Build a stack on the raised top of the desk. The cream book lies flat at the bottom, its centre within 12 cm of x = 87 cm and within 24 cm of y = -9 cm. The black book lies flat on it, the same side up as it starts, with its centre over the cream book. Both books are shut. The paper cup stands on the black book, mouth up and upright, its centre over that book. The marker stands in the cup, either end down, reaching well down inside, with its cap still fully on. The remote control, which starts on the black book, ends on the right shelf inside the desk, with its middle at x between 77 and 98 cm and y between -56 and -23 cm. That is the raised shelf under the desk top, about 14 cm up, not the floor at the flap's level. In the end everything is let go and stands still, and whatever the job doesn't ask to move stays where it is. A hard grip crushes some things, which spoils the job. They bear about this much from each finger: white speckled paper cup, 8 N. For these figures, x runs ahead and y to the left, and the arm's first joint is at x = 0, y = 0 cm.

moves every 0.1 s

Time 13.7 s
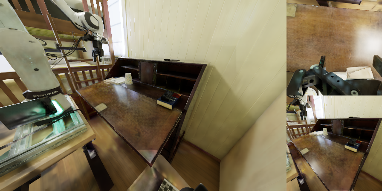C527 R398519447491596472418509556088e367411360

R504503505501500500482
R508506510502500499482
R520514525506500498485
R532520537508499497495
R547526552511499495500
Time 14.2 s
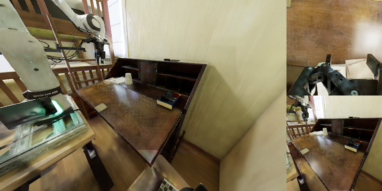C527 R400522452493597477418507557070e369411362

R557531563513498494500
R563532571515498493500
R565533575516497493500
R567530576517496492500
R567528577518496491500
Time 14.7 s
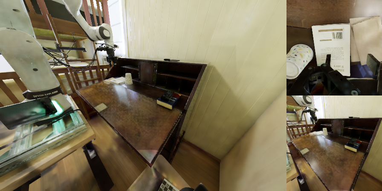C527 R424534479504600501418503556070e383416378

R568525577519496490500
R568523576519495489500
R563524569518495490500
R558527562516495490500
R541534543511496493500
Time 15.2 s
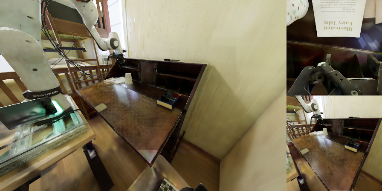C527 R444542503515596524416500554070e394425391

R526539526506497495500
R514534514502498497500
R508524509
R505511507
R504502505
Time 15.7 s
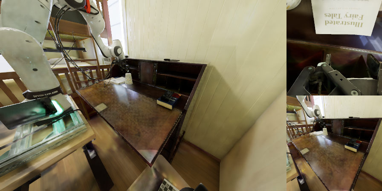C527 R449554508516594528414499552070e400433399

R504498504
R504498502
R504498501
R504499501
R503499501
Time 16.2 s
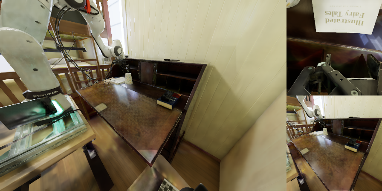C527 R450554509517594529414500551070e400433399

R502499501
hold
hold
hold
hold
R501507500501500500500
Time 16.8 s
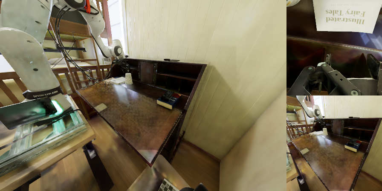C527 R450554509518594529414501552070e400434400

R502513500502500499500
R503526501504500498500
R504537500504500498500
R503542501503499499500
R503541503
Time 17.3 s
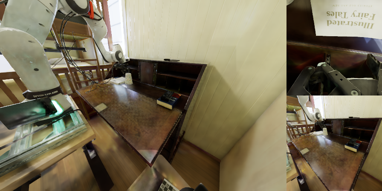C527 R452564510520592532414501551070e402438403

R501534502
R500528502
R497517496
R493509489
R490503483499501501500
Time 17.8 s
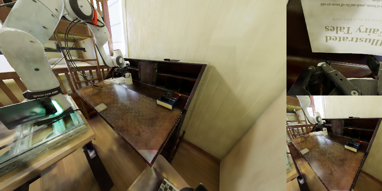C527 R451573509520592533414500551070e404443407

R487500478497501501500
R485498474497501502500
R484495471496500502500
R482496467496500502500
R481497464496500502500
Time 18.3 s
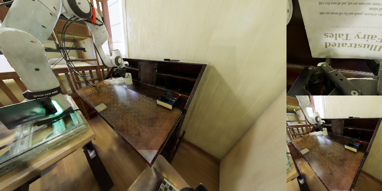C527 R448574505519593531414500551070e403441406

R481497464497500502500
R482498465497500502500
R484498469
R487498473
R489498478
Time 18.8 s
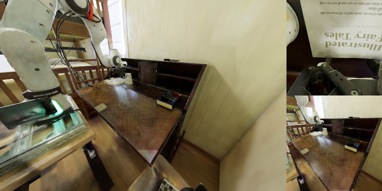C527 R445573499518594530414500551070e401438403

R491499482
R493499484
R493499485
R493499485
R494499487
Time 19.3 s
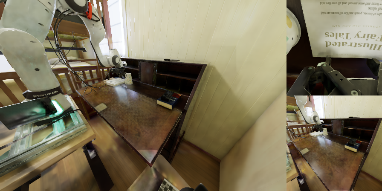C527 R444573497518594530414500551070e401437403

R496499490
R498499494
R500500498
hold
R502500501
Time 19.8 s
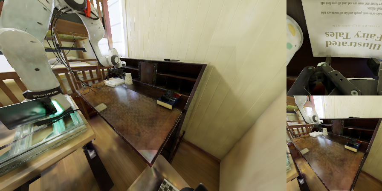C527 R442573494517594529414500551070e400435401

R502500502
R502500502
R502500502
R502500502
R502500502
R501500502
R501500503
R501500503
R501500503
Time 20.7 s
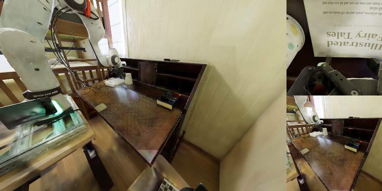C527 R443573494517594528414500551070e400435401

R500500503
R500500503
R500500503
R500500503
R500501502
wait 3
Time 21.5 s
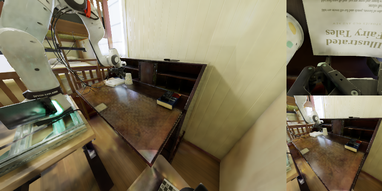C527 R443573495517594529414500551070e400435401

hold
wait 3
R501493501
R501487502
R500470499499500499500
R498455495496499499500
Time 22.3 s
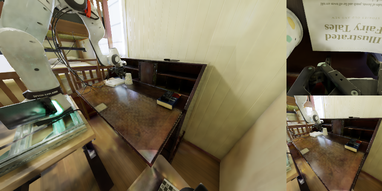C527 R443571496517594529414500551070e399434400

R481456471487495494500
R465461448479491490500
R456474430475488484500
R453482421475487480500
R460486422479486476500
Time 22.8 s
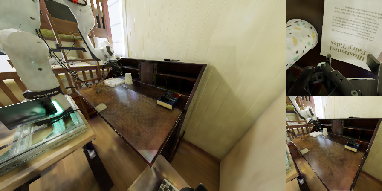C527 R435562483529595509410524536070e389425393

R468487425482485475500
R477486433486483473500
R482485439489482472500
R484483449494479472500
R484482456497477472500
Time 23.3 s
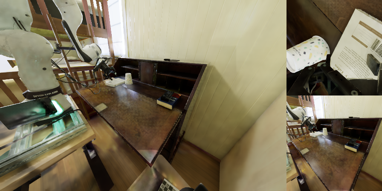C527 R427559461564577503423564503070e379418385

R483482463500475474500
R481483468502473475500
R475486473504471477500
R471489475506469479500
R467495476507469484500
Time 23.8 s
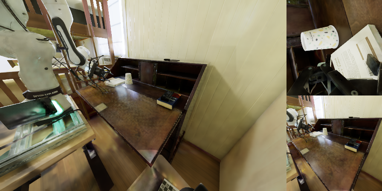C527 R422556453579552532452585480070e374416380

R465499475507469487500
R470508477506475492500
R476515479505481495500
R485522487503489498500
R492529494502494500500
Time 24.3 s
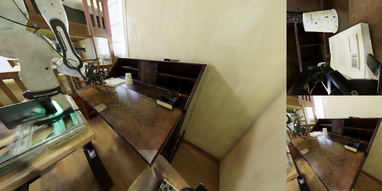C527 R414559449572541556468591474070e372416382

R496528498
R498525500
R498518499
R497512498
R497507496
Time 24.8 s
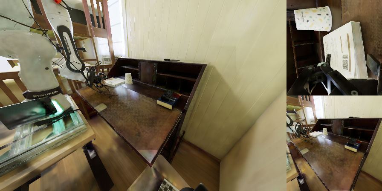C527 R414565450571541558468591474070e373420391

R497504495
R497503495
R497502494
R497502494
R498502494
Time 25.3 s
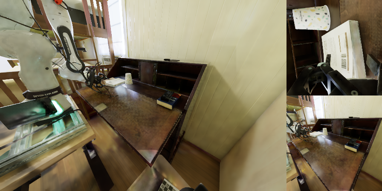C527 R414566450570541558468591474070e373421392

R500501495
R501499496
R502499498
R502498499
R501498500
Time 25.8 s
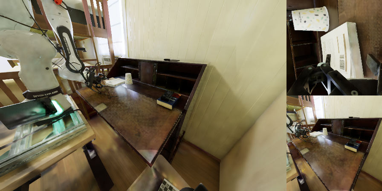C527 R414566448570542558467591474070e372421392

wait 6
R500501501
R500503502
R500506503
R500508504500499500500
R500511504
R500514504
R500516503
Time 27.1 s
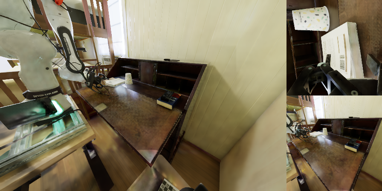C527 R414567449570541558468591474070e372421393

R500517504
R499515504
R499512505
R499510505
R499508505
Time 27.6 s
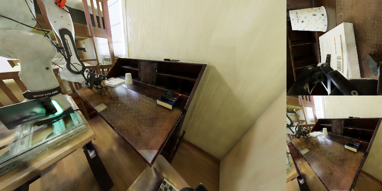C527 R414569449570541558468591474070e373423395

R499508504
R499508504
R499508503
R499506502
R500500500500500500500
R500500500
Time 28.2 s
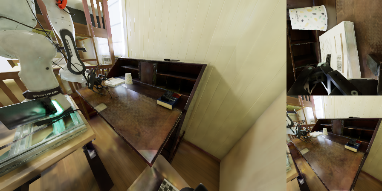C527 R414569450570540559469591475070e373424396

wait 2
R501500502
R501499504498500501500
R504499508
R506498510
R509498511
R511498511
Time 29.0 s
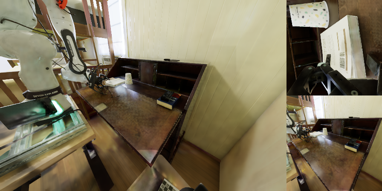C527 R414568453569540560468592476070e373424396

R515496514497501501500
R518494518497501501500
R522491522497501500500
R525487526
R526485528
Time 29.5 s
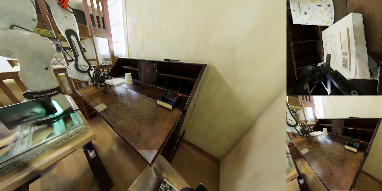C527 R419567461569541559468591475070e375424396

R527485529
R527486529
R527487530
R525488528498500498500
R523489527498499496500
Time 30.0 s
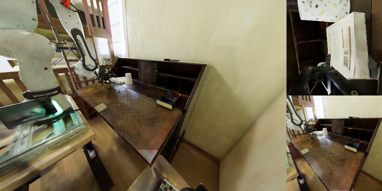C527 R427563472570540559469592475070e378424396

R519489523497498492500
R516488520497498488500
R514488516497498487500
R511489512498499488500
R507491508498499491500
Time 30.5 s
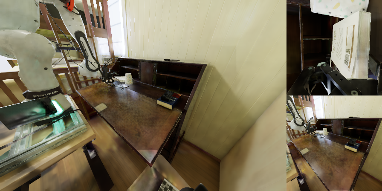C527 R431561478572533560479594473070e379427400

R504491505499500494500
R504491504499501496500
R505490503500501497500
R505490502500501497500
R505490502499501497500
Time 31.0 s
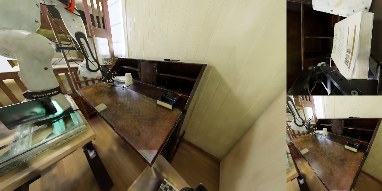C527 R432561479573532561482594472070e378427401

R504491501
R503493500
R503494498
R502495497
R501496497
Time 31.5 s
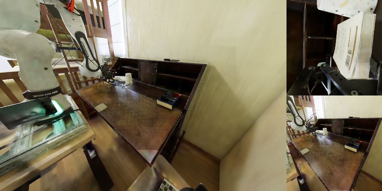C527 R432559480574530560484595472070e378427400

R500498497
R500500497
R499501497
R499501497
R499501497
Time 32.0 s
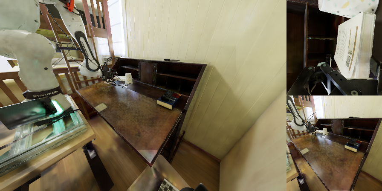C527 R433558479574530560484595472070e378427400

R499501498
R498501498500500500460
R498501499500500500460
R499501500500500500460
R499500502501500500460
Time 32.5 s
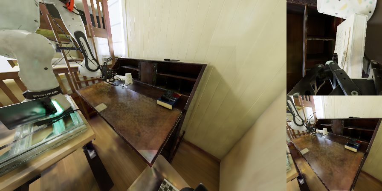C527 R433559478574531560484594471041e378427400

R499499503501500500460
R499499503501500500464
R499500502501500500474
R499501502501500500474
R499501502501500500474
R499501502
R499501502
R499501502
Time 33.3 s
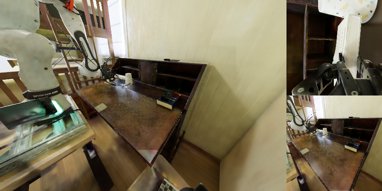C527 R433558478574530560484595472026e378426399

hold
hold
hold
hold
hold
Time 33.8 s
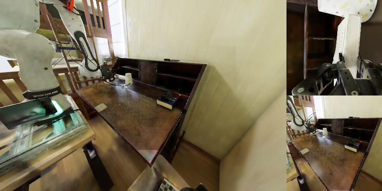C527 R432558479574530560484595473026e378426399

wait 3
R498495499
R494490497
R486476491
R477462486
R469446480
R464433475
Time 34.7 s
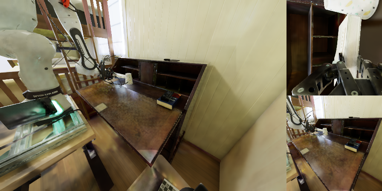C527 R427552478575529559483595474026e376423393

R468416475502499497490
R473404477505499496490
R486396483509500493490
R497393489511501491490
R511395495511503490490
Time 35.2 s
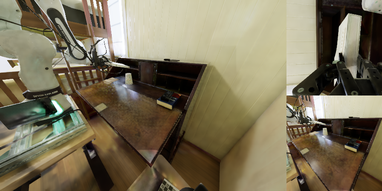C527 R421520476578518560488598485026e371412367

R521398501511505489490
R535407507509507489490
R547414513507508490490
R563431521501509493490
R574446527497509496490
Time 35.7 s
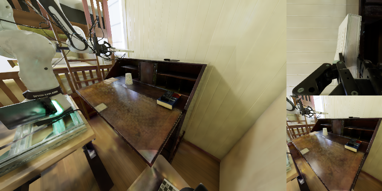C527 R436489480585503553498600497026e371411355

R583471530490506502490
R589491533485503507490
R587504531483499511490
R583508529483495514490
R571499527488492514490
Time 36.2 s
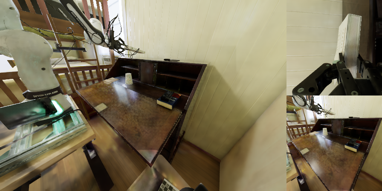C527 R463486487586519548487598485026e376412363

R560488525492491513490
R546497528496492508490
R536512532497494504490
R524524530497495501490
R517529528498496500490
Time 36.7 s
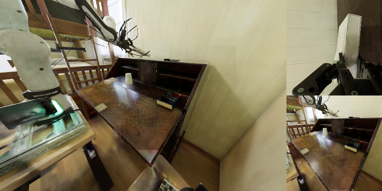C527 R481488494581531550477595479026e384415373

R511524520498496500490
R508515513499496500490
R505505508500496500490
R503502504500496500490
R502502502499497500490
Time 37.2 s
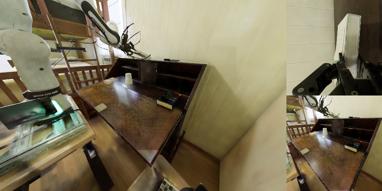C527 R484494499580531551477595479025e386418380

R501501501499497500490
R501501501499497500490
R501501501499497500490
R501501501499497501490
hold
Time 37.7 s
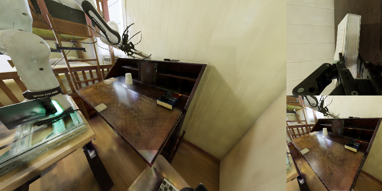C527 R484494499579531552478595477025e387418381

hold
R499501501
R498502501
R498502501
R498501500
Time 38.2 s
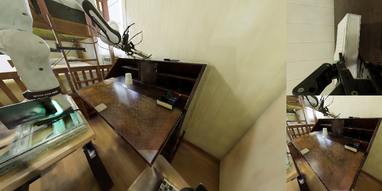C527 R484494499579532553477595477025e387418381

hold
hold
hold
R499501499500500500540
R499501499500500500540
R499502499500500500540
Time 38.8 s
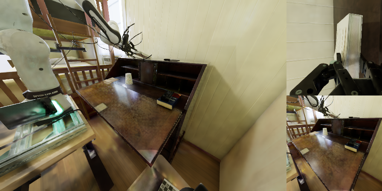C527 R484495499578532553477595477034e387418381

R501501499500501499540
R502503499498501501540
R502505499497501502534
R501511498494501505525
R502516496491501507515
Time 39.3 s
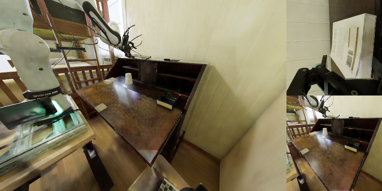C527 R483498499577537553473593475085e387418381

R493514487491501506506
R485511478492501504500
R480514462497505506500
R477519446500510508500
R493520436506521514500
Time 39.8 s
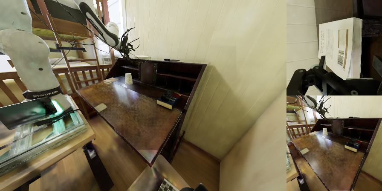C527 R478504493575546548463589473088e387417378

R513519430511531518500
R529518427514538521500
R536520427515541522500
R536522428516542522500
R534523429516542522500
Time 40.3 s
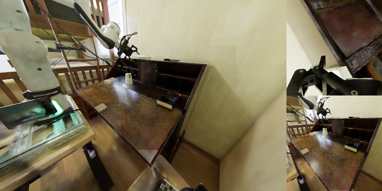C527 R488510473577558527438578508088e387415373

R530525428516542522500
R528527428515542522500
R524529428515543521500
R521531429515542521500
R517533430515542521500
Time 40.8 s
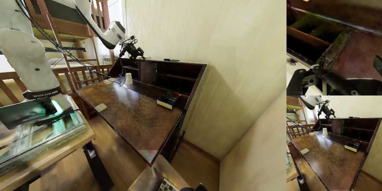C527 R501517449567575504438552559088e389416371

R514534431515542521500
R510535433516542521500
R506534435516542521500
R502534437516542521500
R499533439516542521500
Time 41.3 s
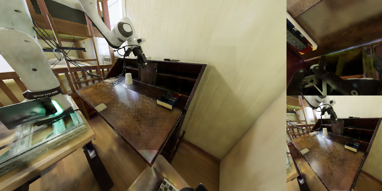C527 R508529423542590494477518596088e394417370

R497532443517541521500
R496531447518541521500
R495529452519541521500
R494528455519540520500
R494526460520539520500
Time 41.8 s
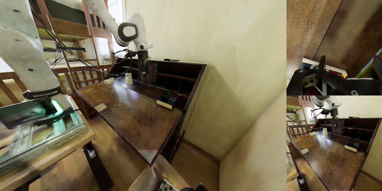C527 R509538403519598502530492595088e399418368

R494524463521539520500
R495521468522539519500
R497519471523539519500
R500516474525539518500
R502514476526539518500
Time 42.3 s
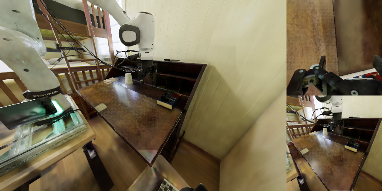C527 R510545389506597525575479563088e405420366

R506510478527538516500
R510508479528538515500
R515504479530538514500
R519501478531538513500
R525497474532537511500
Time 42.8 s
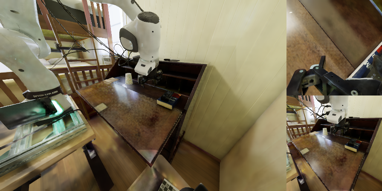C527 R515547379510586550597480515088e411423361

R529494471533537509500
R534492466534536506500
R538490461534536505500
R538491459532533503500
R538493460530530501500
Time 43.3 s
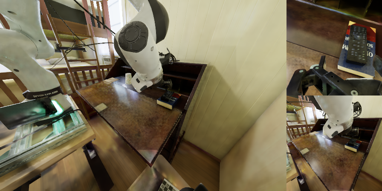C527 R528545361537562569590494457088e419428353

R532505480522520500500
R527517500514511499500
R520519515509505499500
R516517521506501499500
R512509515504500498500
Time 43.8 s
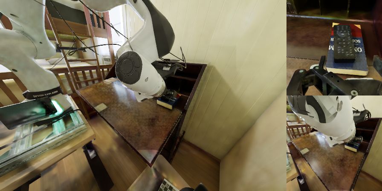C527 R535551359546553571583501445088e426434351

R509502508503500498500
R506497504503501497500
R505495504503501497500
R503495504503501498500
R503496504503500498500
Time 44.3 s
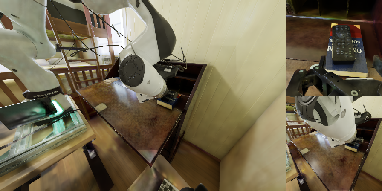C527 R536552359547552571583502444088e427436351

R502497504
R501498503
hold
hold
hold
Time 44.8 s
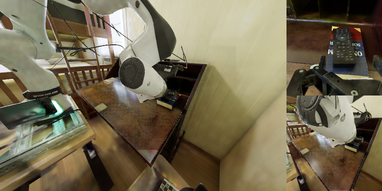C527 R537551360547550573583502445088e428436351

hold
hold
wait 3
R501506505
R504512509
R509523517
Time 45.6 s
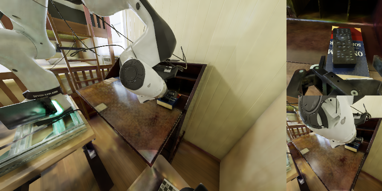C527 R537552361547550573584501445088e429437351

R513533523
R516535525
R517534523
R516527517
R514519512
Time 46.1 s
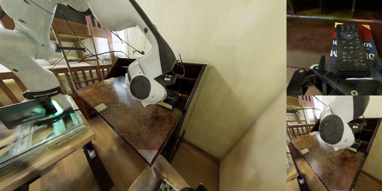C527 R540562370546549574584502446088e434444354

R511511505498502500500
R508506501498502500500
R505502499
R503501499
R502501499
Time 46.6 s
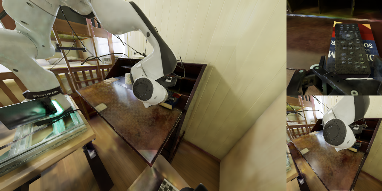C527 R543565371546549574584502446088e436446355

R502502499
hold
hold
hold
R500498498
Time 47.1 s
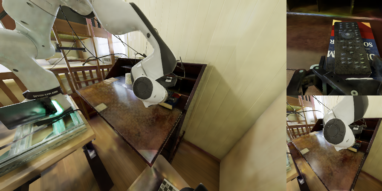C527 R543566372547551572583501445088e436446355

R500497498
R500497499
R499498500
R499498501
R499498501
R499498501
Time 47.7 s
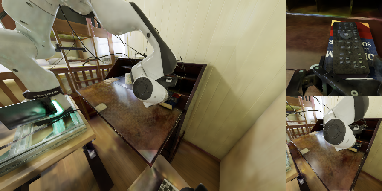C527 R544565371547550572583501445088e436446355

R498498500
R498499500
R498500500
R498501500
R498501500
R498501500
R498501500
R498501500
R498500500
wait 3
R499499500500500500460
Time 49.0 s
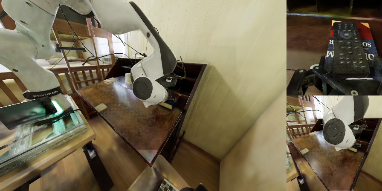C527 R543565371547550572583501445088e436446355

R499499500500500500460
R499499500500500500460
R500500500500500500460
R500500500500500500460
R500500500500500500460
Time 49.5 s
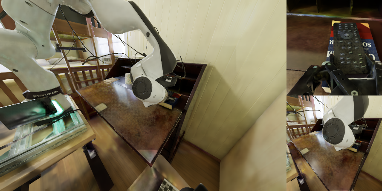C527 R543565371547550572583501444058e436446355

R500500500500500500460
R500500500500500500460
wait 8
R500494500
R500488500
R504472506
R507458512
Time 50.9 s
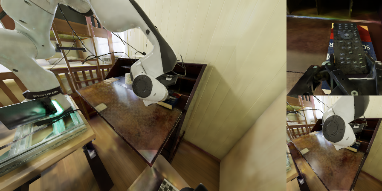C527 R544563371548550572583501444058e435445355

R517448531499502501490
R525444549499503502490
R530444562499504502490
R532445566499504502490
R534457559499504502490
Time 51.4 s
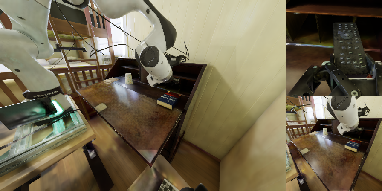C527 R551542387550549571582501442058e428437360

R535468551499503501490
R538484545
R541497542
R544506542
R547511544
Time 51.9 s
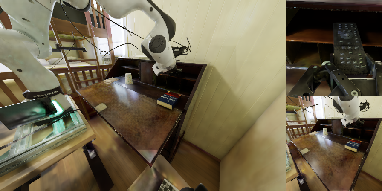C527 R562532407551549570581501441058e429439367

R549513547
R550512549
R548511547
R545510544
R538512534
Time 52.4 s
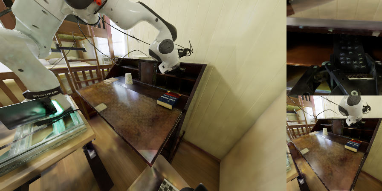C527 R574534422551550570581501441058e436451373

R531514526
R523516517
R517517511
R513513508
R511509507
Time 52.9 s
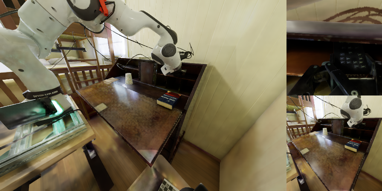C527 R579537426551550570581501441058e439458375

R509505506
R509504506
R508504506
R508505506
R506505505
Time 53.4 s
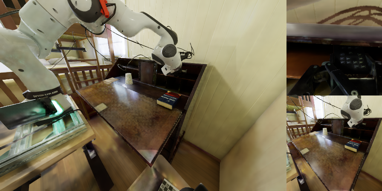C527 R580538426551550570580501440058e440460376

R504504504
R502502503
R501502502
R499502501
R498502500
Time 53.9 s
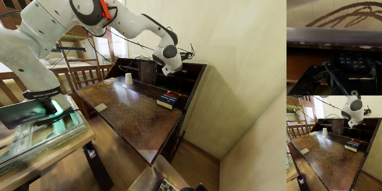C527 R581538427552550570580501440058e440462376

R498502500
R498502500
R498502500
R498502499
R498502500
R498502499
R498502499
R498502499500500500514
R498502499500500500512
R497501499500500500512
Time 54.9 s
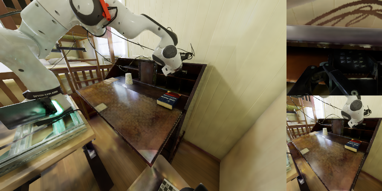C527 R581539427551550570580501440067e440462376

R498500499500500500506
R495497494
R492497490
R484495480
R478494471
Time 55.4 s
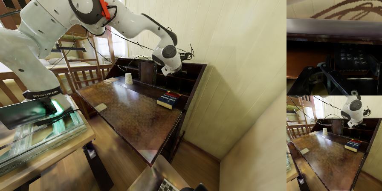C527 R580539426551551569580501440070e440460375

R472492464
R469491462
R461490457
R455489454502499500500
R465503463497498507500
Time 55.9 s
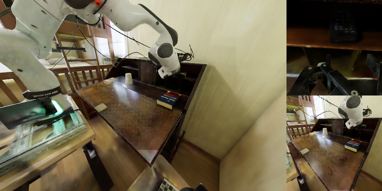C527 R571541410551555566579500439070e436451371

R476517474491497514500
R489529483484497519500
R499536488479499521500
R509537489478502518500
R517536489477503515500
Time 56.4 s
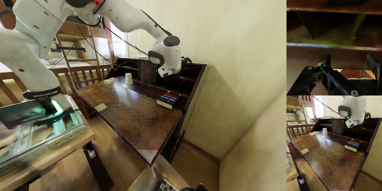C527 R565553401535579550580503440070e436452373

R522539496483503510500
R524542502489502506500
R521541505495501503500
R518538503
R511526496
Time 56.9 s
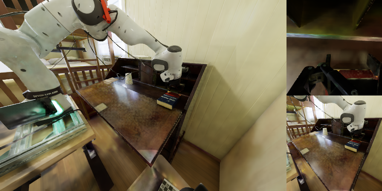C527 R568570401530587539578501438070e440464379

R505514489500501501500
R500503484498501502500
R496499479495501504500
R490500476493501507500
R485501476491500509500
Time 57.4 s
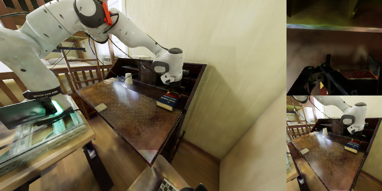C527 R568572396528590533578499437070e441467379

R483501479492500509500
R483501482493500508500
R486500488496501506500
R489499492498501505500
R490498495500500504500
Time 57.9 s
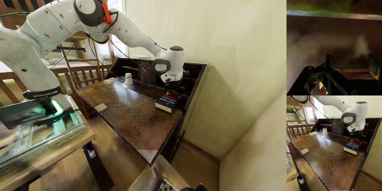C527 R565573392523593527578499437070e441466380

R491498496500500504500
R492498497500500503500
R492497497500500503500
R493497498
R494497499
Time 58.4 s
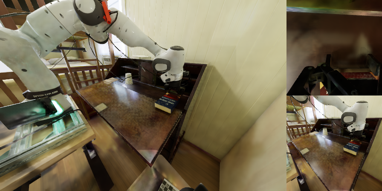C527 R564573391521594526578500437070e440466380

R496497500
R498497501
R500498502
R501498502
R502499502
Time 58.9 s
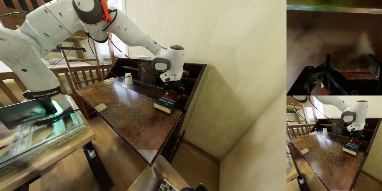C527 R563573391520594526578501437070e440464380

R502499501
R502499501
R502499501
R502499501
R502499501
R502500501
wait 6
R503494501
R503488502
R502471502502502501500
R501457502504504502500
R488458494513511508500
R475464486522518514500
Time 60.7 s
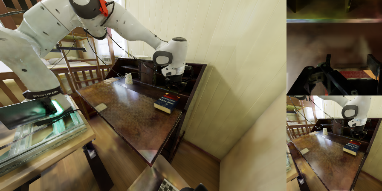C527 R564564392521593529575504434070e439461379

R464475477530524517500
R459482474534527518500
R457484475537529518500
R457482479537530517500
R459479479537531515500
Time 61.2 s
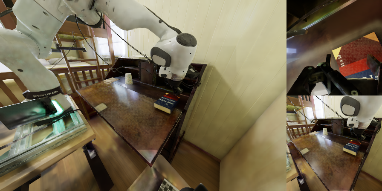C527 R553558381516581556545544423070e437451367

R461477477537531514500
R462477470536532513500
R463478462535534512500
R462484452533536512500
R460489445531537511500
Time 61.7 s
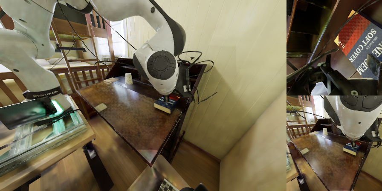C527 R539554365534555576501581441070e432441354

R460498444526535510500
R462505446522533509500
R472513462516525507500
R483518477511519505500
R497521495507512502500
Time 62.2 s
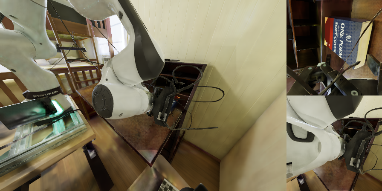C527 R527559348554544572475590464070e429438346

R508523505504507501500
R513522506502504500500
R514521502500503499500
R514515496499503498500
R513511492499503498500
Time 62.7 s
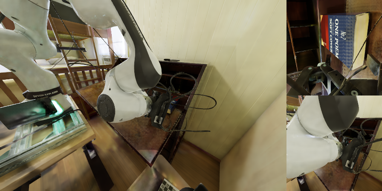C527 R527565353554542573472591468070e432441346

R512507490498503498500
R512505490498503497500
R511505490498503497500
R510505490498503498500
R508505492
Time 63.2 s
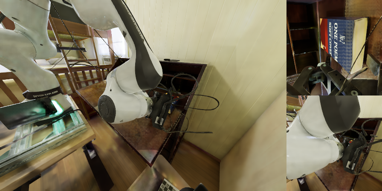C527 R529566352556542571472591468070e432442346

R506504494
R503502497
R501501498
hold
hold
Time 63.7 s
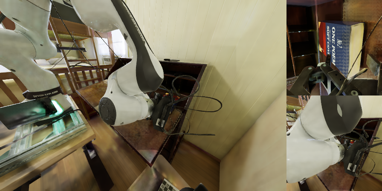C527 R530567350557543570473591467070e433443346

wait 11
R501501501
R503503501500499500500
R504505501
R506508500
R506510500500498500500
R506513499
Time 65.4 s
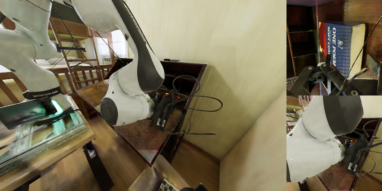C527 R531567351557542571473591467070e434444346

R505514499
R503515500
R502512500
R502509500
R500500500500500500500
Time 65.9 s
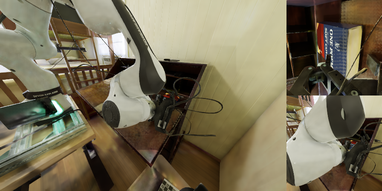C527 R532569350556542571473591467070e435445345

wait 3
R501499502
R503499503500499500500
R505498506
R508498509
R509498511
R510499512
R512498514
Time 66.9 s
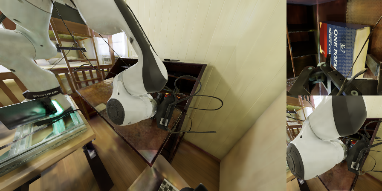C527 R534568353556542572475591467070e435445346

R514497516
R518495520
R521492525
R524490528
R525489529
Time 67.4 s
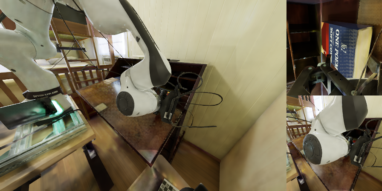C527 R539566361556542571475591466070e435445349

R525489529
R525490528
R525492527
R525494527
R525495527502501501500
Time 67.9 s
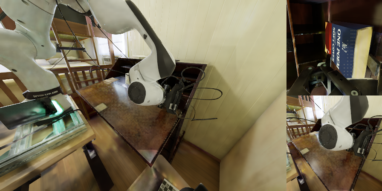C527 R547562370556542571475591466070e436446352

R525495527503501500500
R523494523505501498500
R521493520507501497500
R517493515507500496500
R515492513508500496500
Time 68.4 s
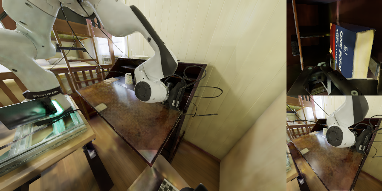C527 R552561377557538572477592470070e437448354

R511492510506499496500
R508493507505499497500
R506494505504499498500
R505495504503499498500
R505495504503499498500
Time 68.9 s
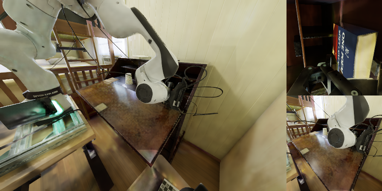C527 R554560379558535574478594473070e438450354

R504495504503499498500
R504496503
R502498502
hold
hold
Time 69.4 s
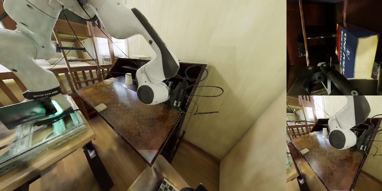C527 R555559379558532575480595475070e439451354

hold
hold
hold
R500500500500500500460
R500500500500500500460
R500500500500500500460
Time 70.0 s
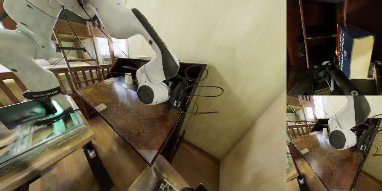C527 R555559379558532575480595475052e439451354

R500500500500500500460
R500500500500500500460
R500500500500500500464
R499501500499500500470
R499501500499500500470
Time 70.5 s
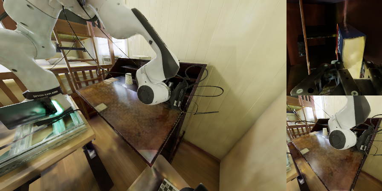C527 R555559379558532575480595475030e438450353

R500501500500500500470
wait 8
R497495497
R494489494
R487475485
R479460477
R471440472
R464423472501500499490
R462405483504500497490
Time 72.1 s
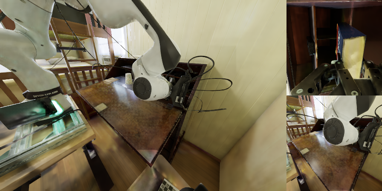C527 R553546371560531574483595475030e432442351

R461395495506501496490
R461392513507500495490
R461394525507499495490
R461402542507497495490
R461410555506496496490
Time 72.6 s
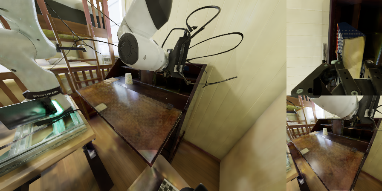C527 R546509377562518576493598482030e414425351

R461424568504496498490
R463434575502496499490
R462447581500496501490
R462456583500496502490
R461466583499495504490
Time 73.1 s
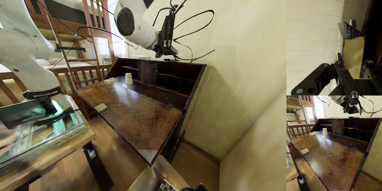C527 R536489408556516582499598482030e398416356

R460472582498495505490
R458478581497495506490
R457481580497495506490
R455483579497495507490
R454483578497495507490
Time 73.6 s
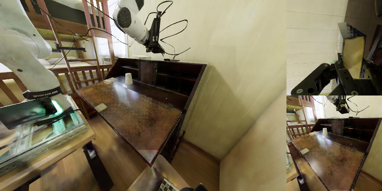C527 R520484442546523586495597476030e391414361

R453482576497496507490
R453481576497496506490
R451480574497496506490
R450480573498496506490
R452481569499497506490
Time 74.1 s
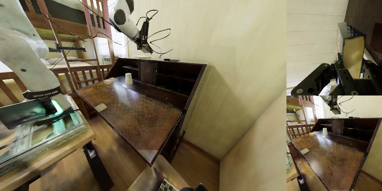C527 R500481474536530588491595471030e387414366

R455483565499497506490
R476499554500499505490
R496514545500500504490
R513524532500502503490
R521527523500503501490
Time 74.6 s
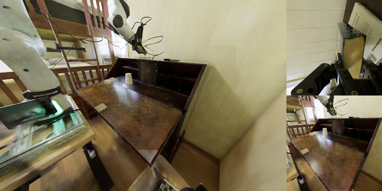C527 R489484493530533590487595470030e389416371

R520521514500503500490
R514513509
R509502505
R506498502
R504497500
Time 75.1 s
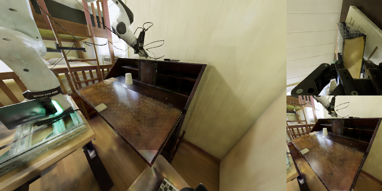C527 R493490496531532590487595471030e395418375

R503497500
R503497500
R503497500
R503497499
R503497499
R503498499
R502498499
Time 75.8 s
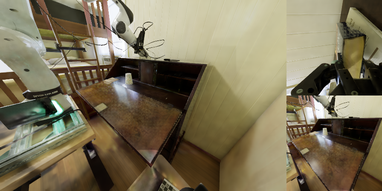C527 R493489496532533589487594470030e395419375

R501498500
hold
hold
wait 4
R500500500500500500540
R500500500500500500540
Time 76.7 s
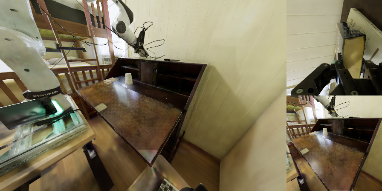C527 R494489496533532589487595470035e395419375

R500501500500500500540
R499502499500500500540
R499506499498500501539
R499508500497500502530
R499514500493500503520
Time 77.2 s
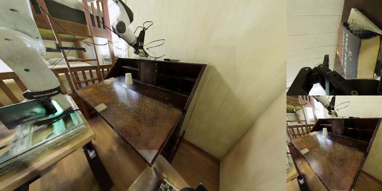C527 R494489496533533589487594470082e395419376

R499519500490500504511
R495517490489499505500
R490513480490500504500
R485512466493500504500
R479513454495500503500
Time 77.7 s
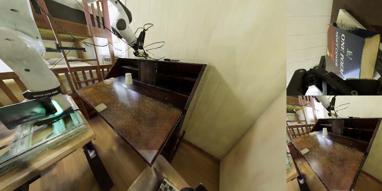C527 R493494493532542585484591461088e394418375

R473521446495496498500
R468529442495491494500
R466540449494485487500
R467545458494481482500
R469544467495479479500
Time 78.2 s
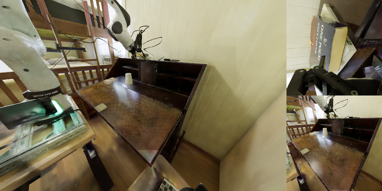C527 R486505478527544586502589454087e389415370

R471542473497478477500
R472539475498478476500
R474538476499479475500
R475538476500480474500
R476538477500481474500
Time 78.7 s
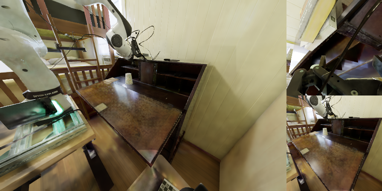C527 R478518470517540590542580457087e391416368

R476537477501483474500
R476535477502484474500
R475533477503485473500
R475532476504486473500
R475530475505487473500
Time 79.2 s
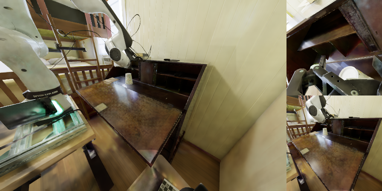C527 R472530463512533594575559470087e396417369

R475529475505488472500
R475527475505490472500
R475526475506491472500
R475524476506493472500
R476523475506495472500
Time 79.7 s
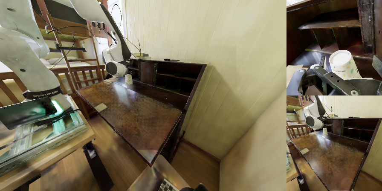C527 R465539456511523597595526483087e403420369

R478521478506497475500
R479520481505498477500
R484521492504499484500
R488523502503499490500
R491520508503499496500
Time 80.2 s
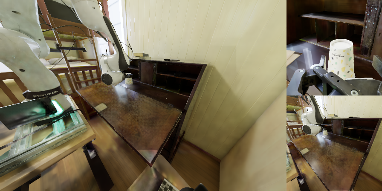C527 R462546452514516598599501485087e410425370

R493517511
R493511510
R493507508
R492504505
R491502503
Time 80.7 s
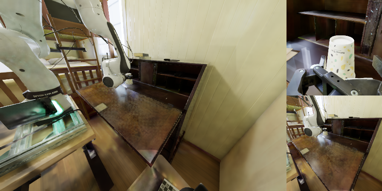C527 R462549454514515598599499486087e414427372

R490501502
R490502502
R491502501
R493501500
R495500499
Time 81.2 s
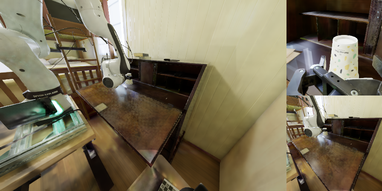C527 R460550455513514598599500487087e415428373

R497499498
R499498498
R500498498
R501498498
R501498498
R501498499
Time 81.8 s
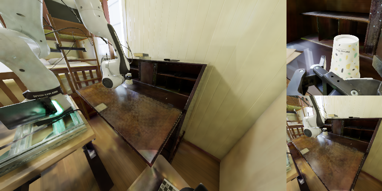C527 R460550454513514598599501487087e415428373

R500498499
R500498500
R499498500
R499498500
hold
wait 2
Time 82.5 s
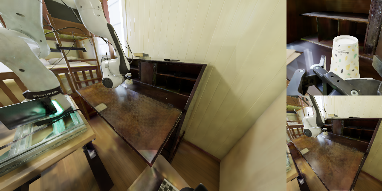C527 R460550454513514598599501486087e414428372

hold
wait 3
R501502507
R503502515
R506504529
R511507542
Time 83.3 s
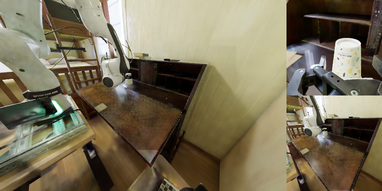C527 R460548457513513598599501487087e414428373

R513512548
R512518550
R510521542
R510522533
R510520521
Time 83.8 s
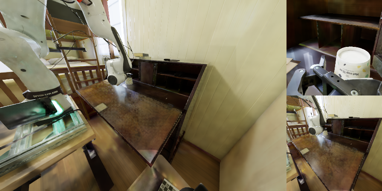C527 R461549471512512599599501488087e416431378

R509517513
R508514509
R507513507
R506512507
R506512507
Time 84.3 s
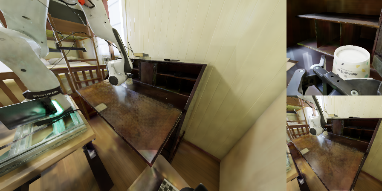C527 R462551472512513598599501487087e417432379

R504510507
R502508505
R501505503
R501502500
R501500498
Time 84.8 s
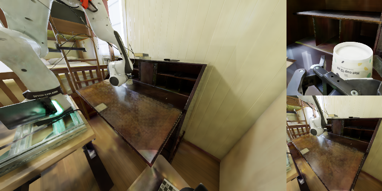C527 R463554474513514598599502487087e418434381

R501499497
R500498498
R499498499
R498498500
R498498500
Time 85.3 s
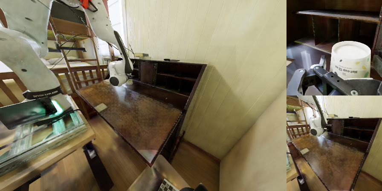C527 R463554474513514598599501486087e418434381

R498498499
R499498499
R499498499
R499498499
R499498499
R499498499
R499498499
R499498499
R499498499
R499498499
R499499499
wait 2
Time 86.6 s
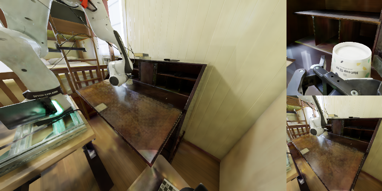C527 R463553473513514598599501487087e418434381

hold
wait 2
R500500500500500500485
R500501500500500500485
R500501500500500500487
hold
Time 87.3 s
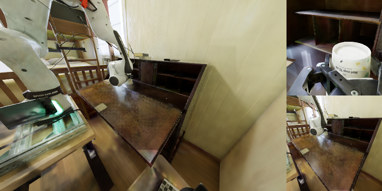C527 R463553473513514598599501487072e418434381

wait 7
R501512500
R501514500
R501515500
R501512501
R502509503
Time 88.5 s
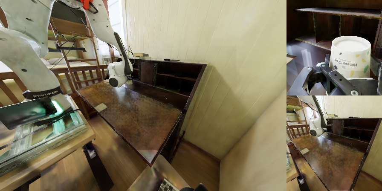C527 R462556473513515598599501486072e419435381

R503507503
R504507504
R504507504
R504508504
R504508504
R504509503
R504509503
R504510503
R504510503
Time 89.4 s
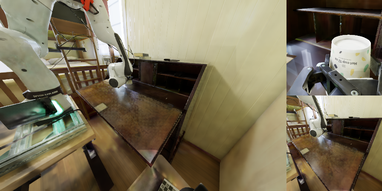C527 R462557472513514598599501487072e419436382

R504510503
R504510503
R504510503
R504510503
R504509502
R503508502
R503508501
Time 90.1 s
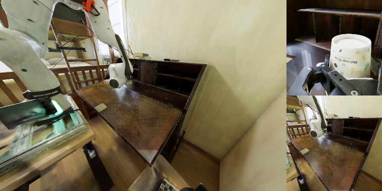C527 R463557473513513598599501487073e420436382

R503508501
R502507501
R502507501
R502506500
R502506500
R502506500
R502506500
R502506500
R502506500
R500500500500500500500
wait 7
R500493500
R500487500
R501468499
R502450499500500498500
R514429491500503487500
R523415483499505476500
R528412476497507465500
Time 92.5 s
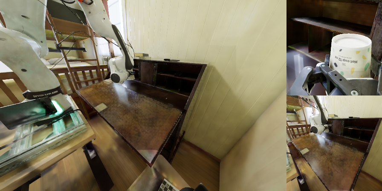C527 R468544474515510598598490485073e415430379

R530415471496508458500
R525423472495508455500
R522431475494507453500
R517438480493507453500
R515442484492506452500
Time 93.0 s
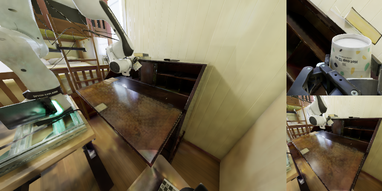C527 R482516466528501596571432480073e401420370

R512446489491506452500
R511447492490506452500
R509449496490506453500
R509451500489506453500
R508453505488506453500
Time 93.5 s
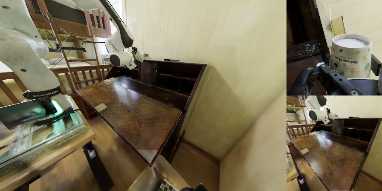C527 R488500464532493594517402487073e395416366

R507455508488505452500
R505457514487505452500
R504459517487505453500
R503460522487505453500
R502461525486504453500
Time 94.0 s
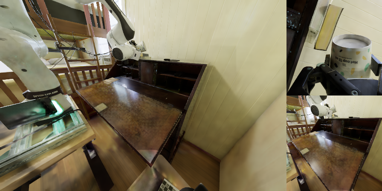C527 R491487469531488594456410503073e392415366

R501463530486504452500
R500464533486504452500
R500466537486504452500
R501469541486504452500
R503474546486504453500
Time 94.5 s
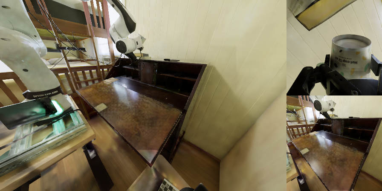C527 R492476481528486595413454519073e392416368

R504478551486504454500
R508494553488504462500
R510508553490504469500
R511523545494503480500
R511532538497502489500
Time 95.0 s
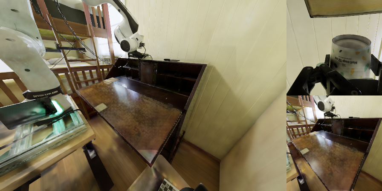C527 R493477497526488596403495525073e398419374

R510529527498502494500
R508522519500501496500
R505511513
R502503509
R500499506
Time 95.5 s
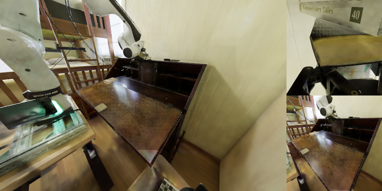C527 R496487502526488596403499526073e404424380

R498499504
R498498504
R498495504
R498492504
R498490504
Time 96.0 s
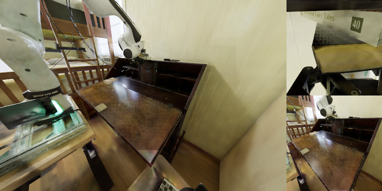C527 R496488502526488596404499526072e405425380

R497491503
R497494502
R497497500
R498498499
R499499498
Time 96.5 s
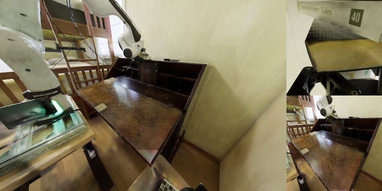C527 R496487504526487596403500526072e405425381

R499499498
R499499498
R499499497499500501515
R499499497499500501515
R498500497499500501513
R498501497
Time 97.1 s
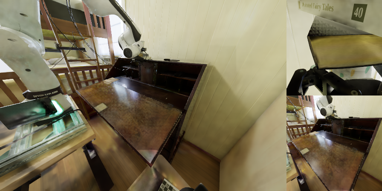C527 R496486503526487596404500526087e404425381

R496502492
R495502487
R490501469
R486500452
R483499448493495496500
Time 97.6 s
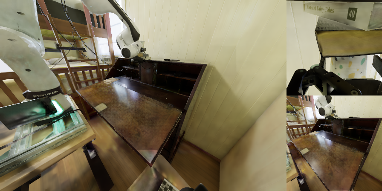C527 R495487495527489596404500527087e401422377

R482498449486490492500
R486498463478486487500
R490499476473484483500
R497505485469484480500
R504509490467484478500
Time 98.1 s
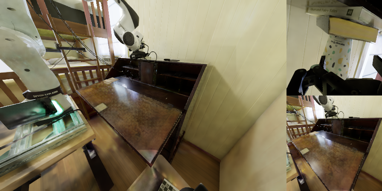C527 R489488483510514599403525506087e395417370

R513511490467485476500
R519513489468485475500
R525513488468486474500
R528513487468486473500
R532512487468486472500
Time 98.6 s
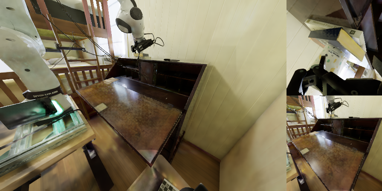C527 R493492476501551586418550471087e394417369

R536511487469486472500
R540511486469486471500
R544510485469486471500
R547509484469486472500
R549506484469486472500
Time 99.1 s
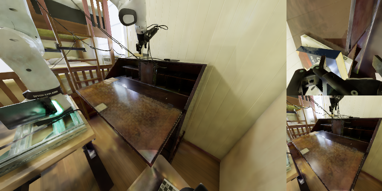C527 R503495467511580560449556435087e395417371

R552503482469486473500
R554501481469486473500
R557498478468487473500
R559496476468488473500
R562492474468490473500
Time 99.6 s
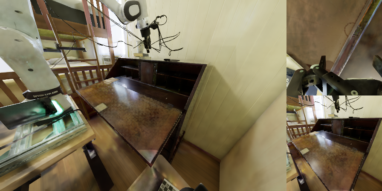C527 R519494455531591527480534408087e398419374

R564490472468491474500
R565489471470493476500
R564490470472494478500
R557502480481496483500
R550514491488498488500
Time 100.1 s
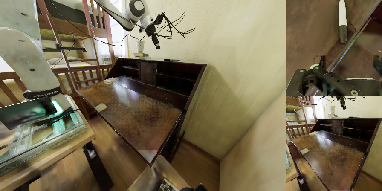C527 R537492441553585500494504400087e402422378

R539518501494499493500
R531517506497500495500
R524510509498500496500
R519503508499500496500
R516499507500500496500
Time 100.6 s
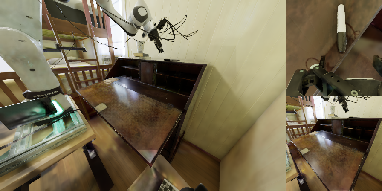C527 R542497440555584497494500400087e406426381

R514498506500500497500
R513499506500500497500
R513500506500500497500
R511501505
R509502504
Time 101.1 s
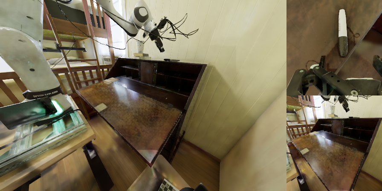C527 R545496441557582497494500400087e407427382

R505502503
R502501502
hold
R498498500
R497499500
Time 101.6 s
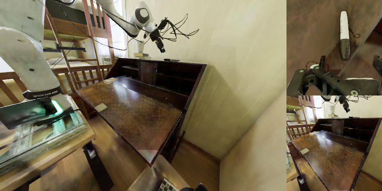C527 R547497442557582497494501400087e408428383

R497499499
R497500499
R497500499
R497500498
R497500498
R497500498
R497500499
R497500499
R497500499
R497500499
R498500499
R498500499
hold
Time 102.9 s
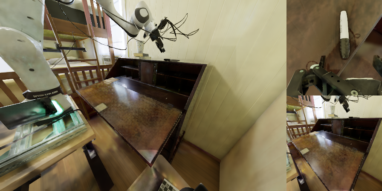C527 R546497442557582497494501400087e408428383

hold
hold
hold
hold
R504505500499500500462
R507510499499500500462
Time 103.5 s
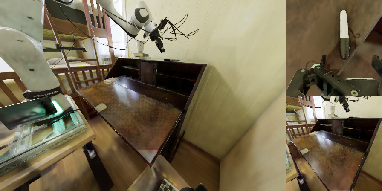C527 R546497442557582497494501400080e408428383

R515520499499500500465
R523529499500500500476
R527531500500499499486
R529530502
R526523505
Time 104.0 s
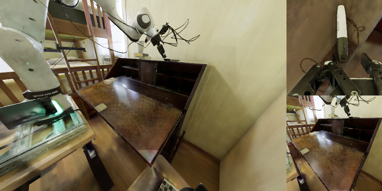C527 R549506439556582496494499400050e411430384

R523516507
R519508508
R516503508
R514501508
R512501507
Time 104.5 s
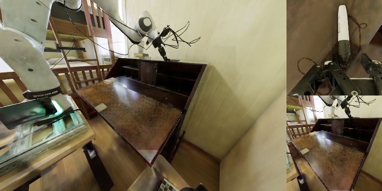C527 R552508439557582496494499400050e414433385

R512502507
R510503506
R508503505
R504502503
R501500502
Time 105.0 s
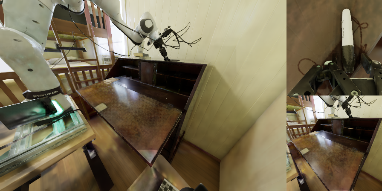C527 R555509441558582497495500400050e416435386

hold
R498498500
R498499499
R498500498
R497500498
R497500498
R497500498
R497500498
R497500498
R497500498
R497500498
R497500498
R498500499
R498499499
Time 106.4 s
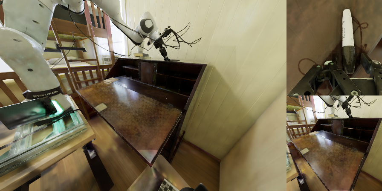C527 R555509441558582497495500400050e416435386

hold
hold
hold
hold
hold
hold
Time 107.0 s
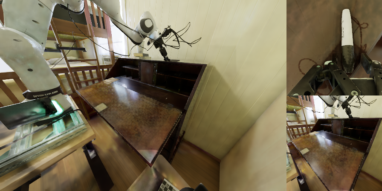C527 R555509441557582497495500400050e416435386

R500500501500500500460
R500500500500500500460
R500500500500500500460
R500500500500500500463
R500500500500500500473
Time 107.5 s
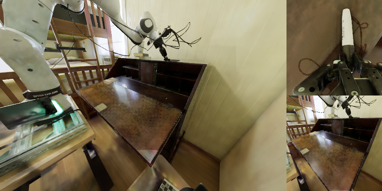C527 R555509441557582498495501400023e415435386

R500500500500500500477
R500500500500500500477
R500500500500500500477
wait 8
R500493500
R501486500
R497469505504502501490
R493454510508504502490
R481445526520509505490
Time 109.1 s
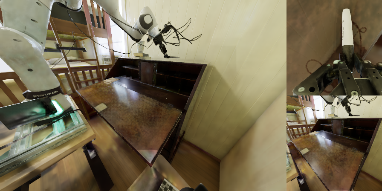C527 R553501443557582501493506400023e414432384

R471443539531513508490
R464446545538518511490
R460450546540520513490
R458454542541522516490
R457456539541522518490
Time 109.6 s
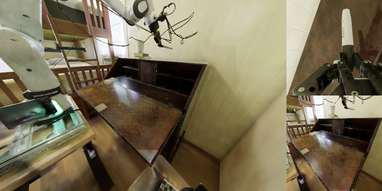C527 R539480462548582531470549418023e407425379

R458455536540523520490
R459453533539523522490
R459452530538523523490
R460452528538523525490
R460452525537522527490
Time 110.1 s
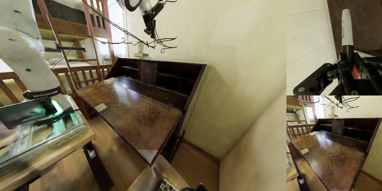C527 R524462476538573557439566456023e399420375

R460453523536522529490
R460454521534521531490
R460456520532520533490
R459458518531519535490
R460461518530517536490
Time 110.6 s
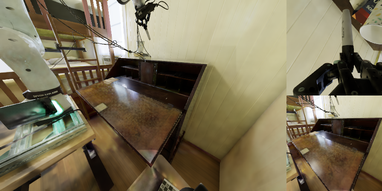C527 R505442488527553580409541504023e390416369

R463469516527515535490
R466475514523513534490
R477498510516510526490
R487517508511508519490
R497535505506506511490
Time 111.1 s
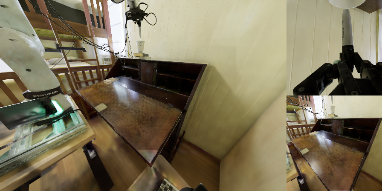C527 R492437493520540589402504520023e385414367

R504545503503504507490
R506547502501503503490
R509546503
R510542503
R509538504
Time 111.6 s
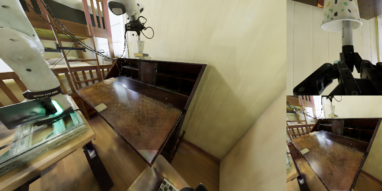C527 R491454494519540589402498522023e386414368

R509534503
R509532503
R509526502
R510521502
R510513502
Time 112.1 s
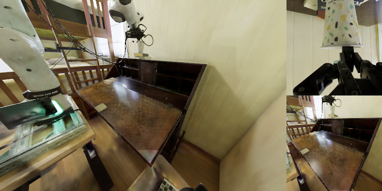C527 R491465494519540589402498522023e387415369

R510506503
R509502503
R509501503
R509501503
R509501503
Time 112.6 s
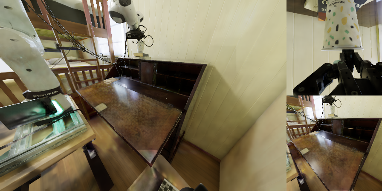C527 R491466494520540589403499522023e387415370

R509501503
R507500503
R506499503
R505498502
R503498501
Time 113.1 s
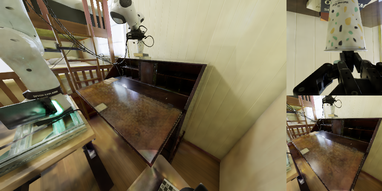C527 R493466494521540589403499523023e389415370

R502498500
hold
hold
hold
hold
R499500500500500500533
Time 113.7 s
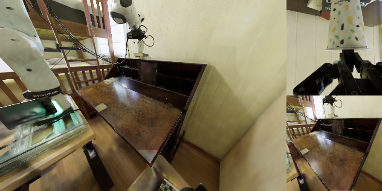C527 R494466495521540589403500524023e389415371

R499500499500500500533
R499500499500500500533
R499500498500500500524
R498498494500500500514
R497497490500500500505
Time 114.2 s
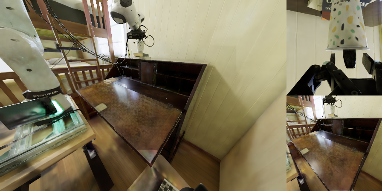C527 R494466494522540589403500524055e388415370

R493491475
R488486462
R482483449
R476481440
R475484443
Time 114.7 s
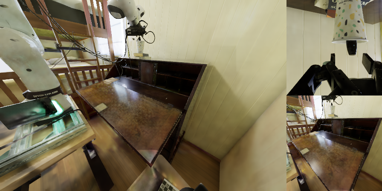C527 R494459483524538590403500526055e383413365

R474489448498497500500
R477496460498497501500
R479501471497497501500
R483505481497497501500
R486507487497497501500
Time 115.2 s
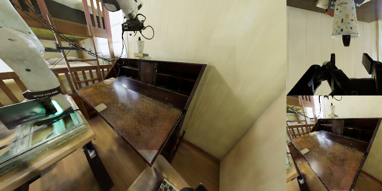C527 R491455472523537590403500525055e376411357

R489507491497498501500
R491507492497498501500
R491506492497498501500
R491505492497498501500
R492504493
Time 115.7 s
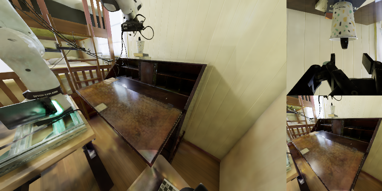C527 R489457471522538590403500524055e375411357

R494502495
R496500498
R498500500
hold
hold
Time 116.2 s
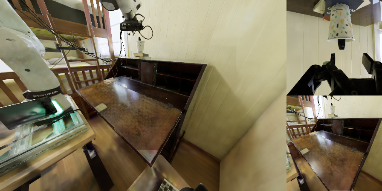C527 R487457470521540589403500523055e373411356

hold
R502500501
hold
hold
hold
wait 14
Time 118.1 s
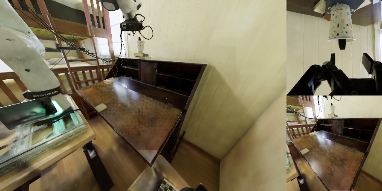C527 R488457470521540589403499523055e374411356

hold
hold
hold
hold
hold
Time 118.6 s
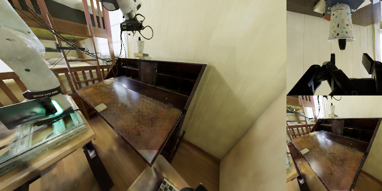C527 R488457470521540589403499523055e374411356

hold
hold
hold
hold
hold
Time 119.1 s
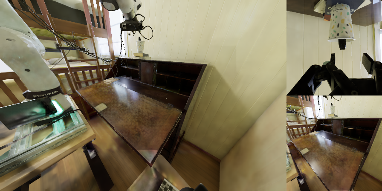C527 R488457470521540589403499523055e374411356

done
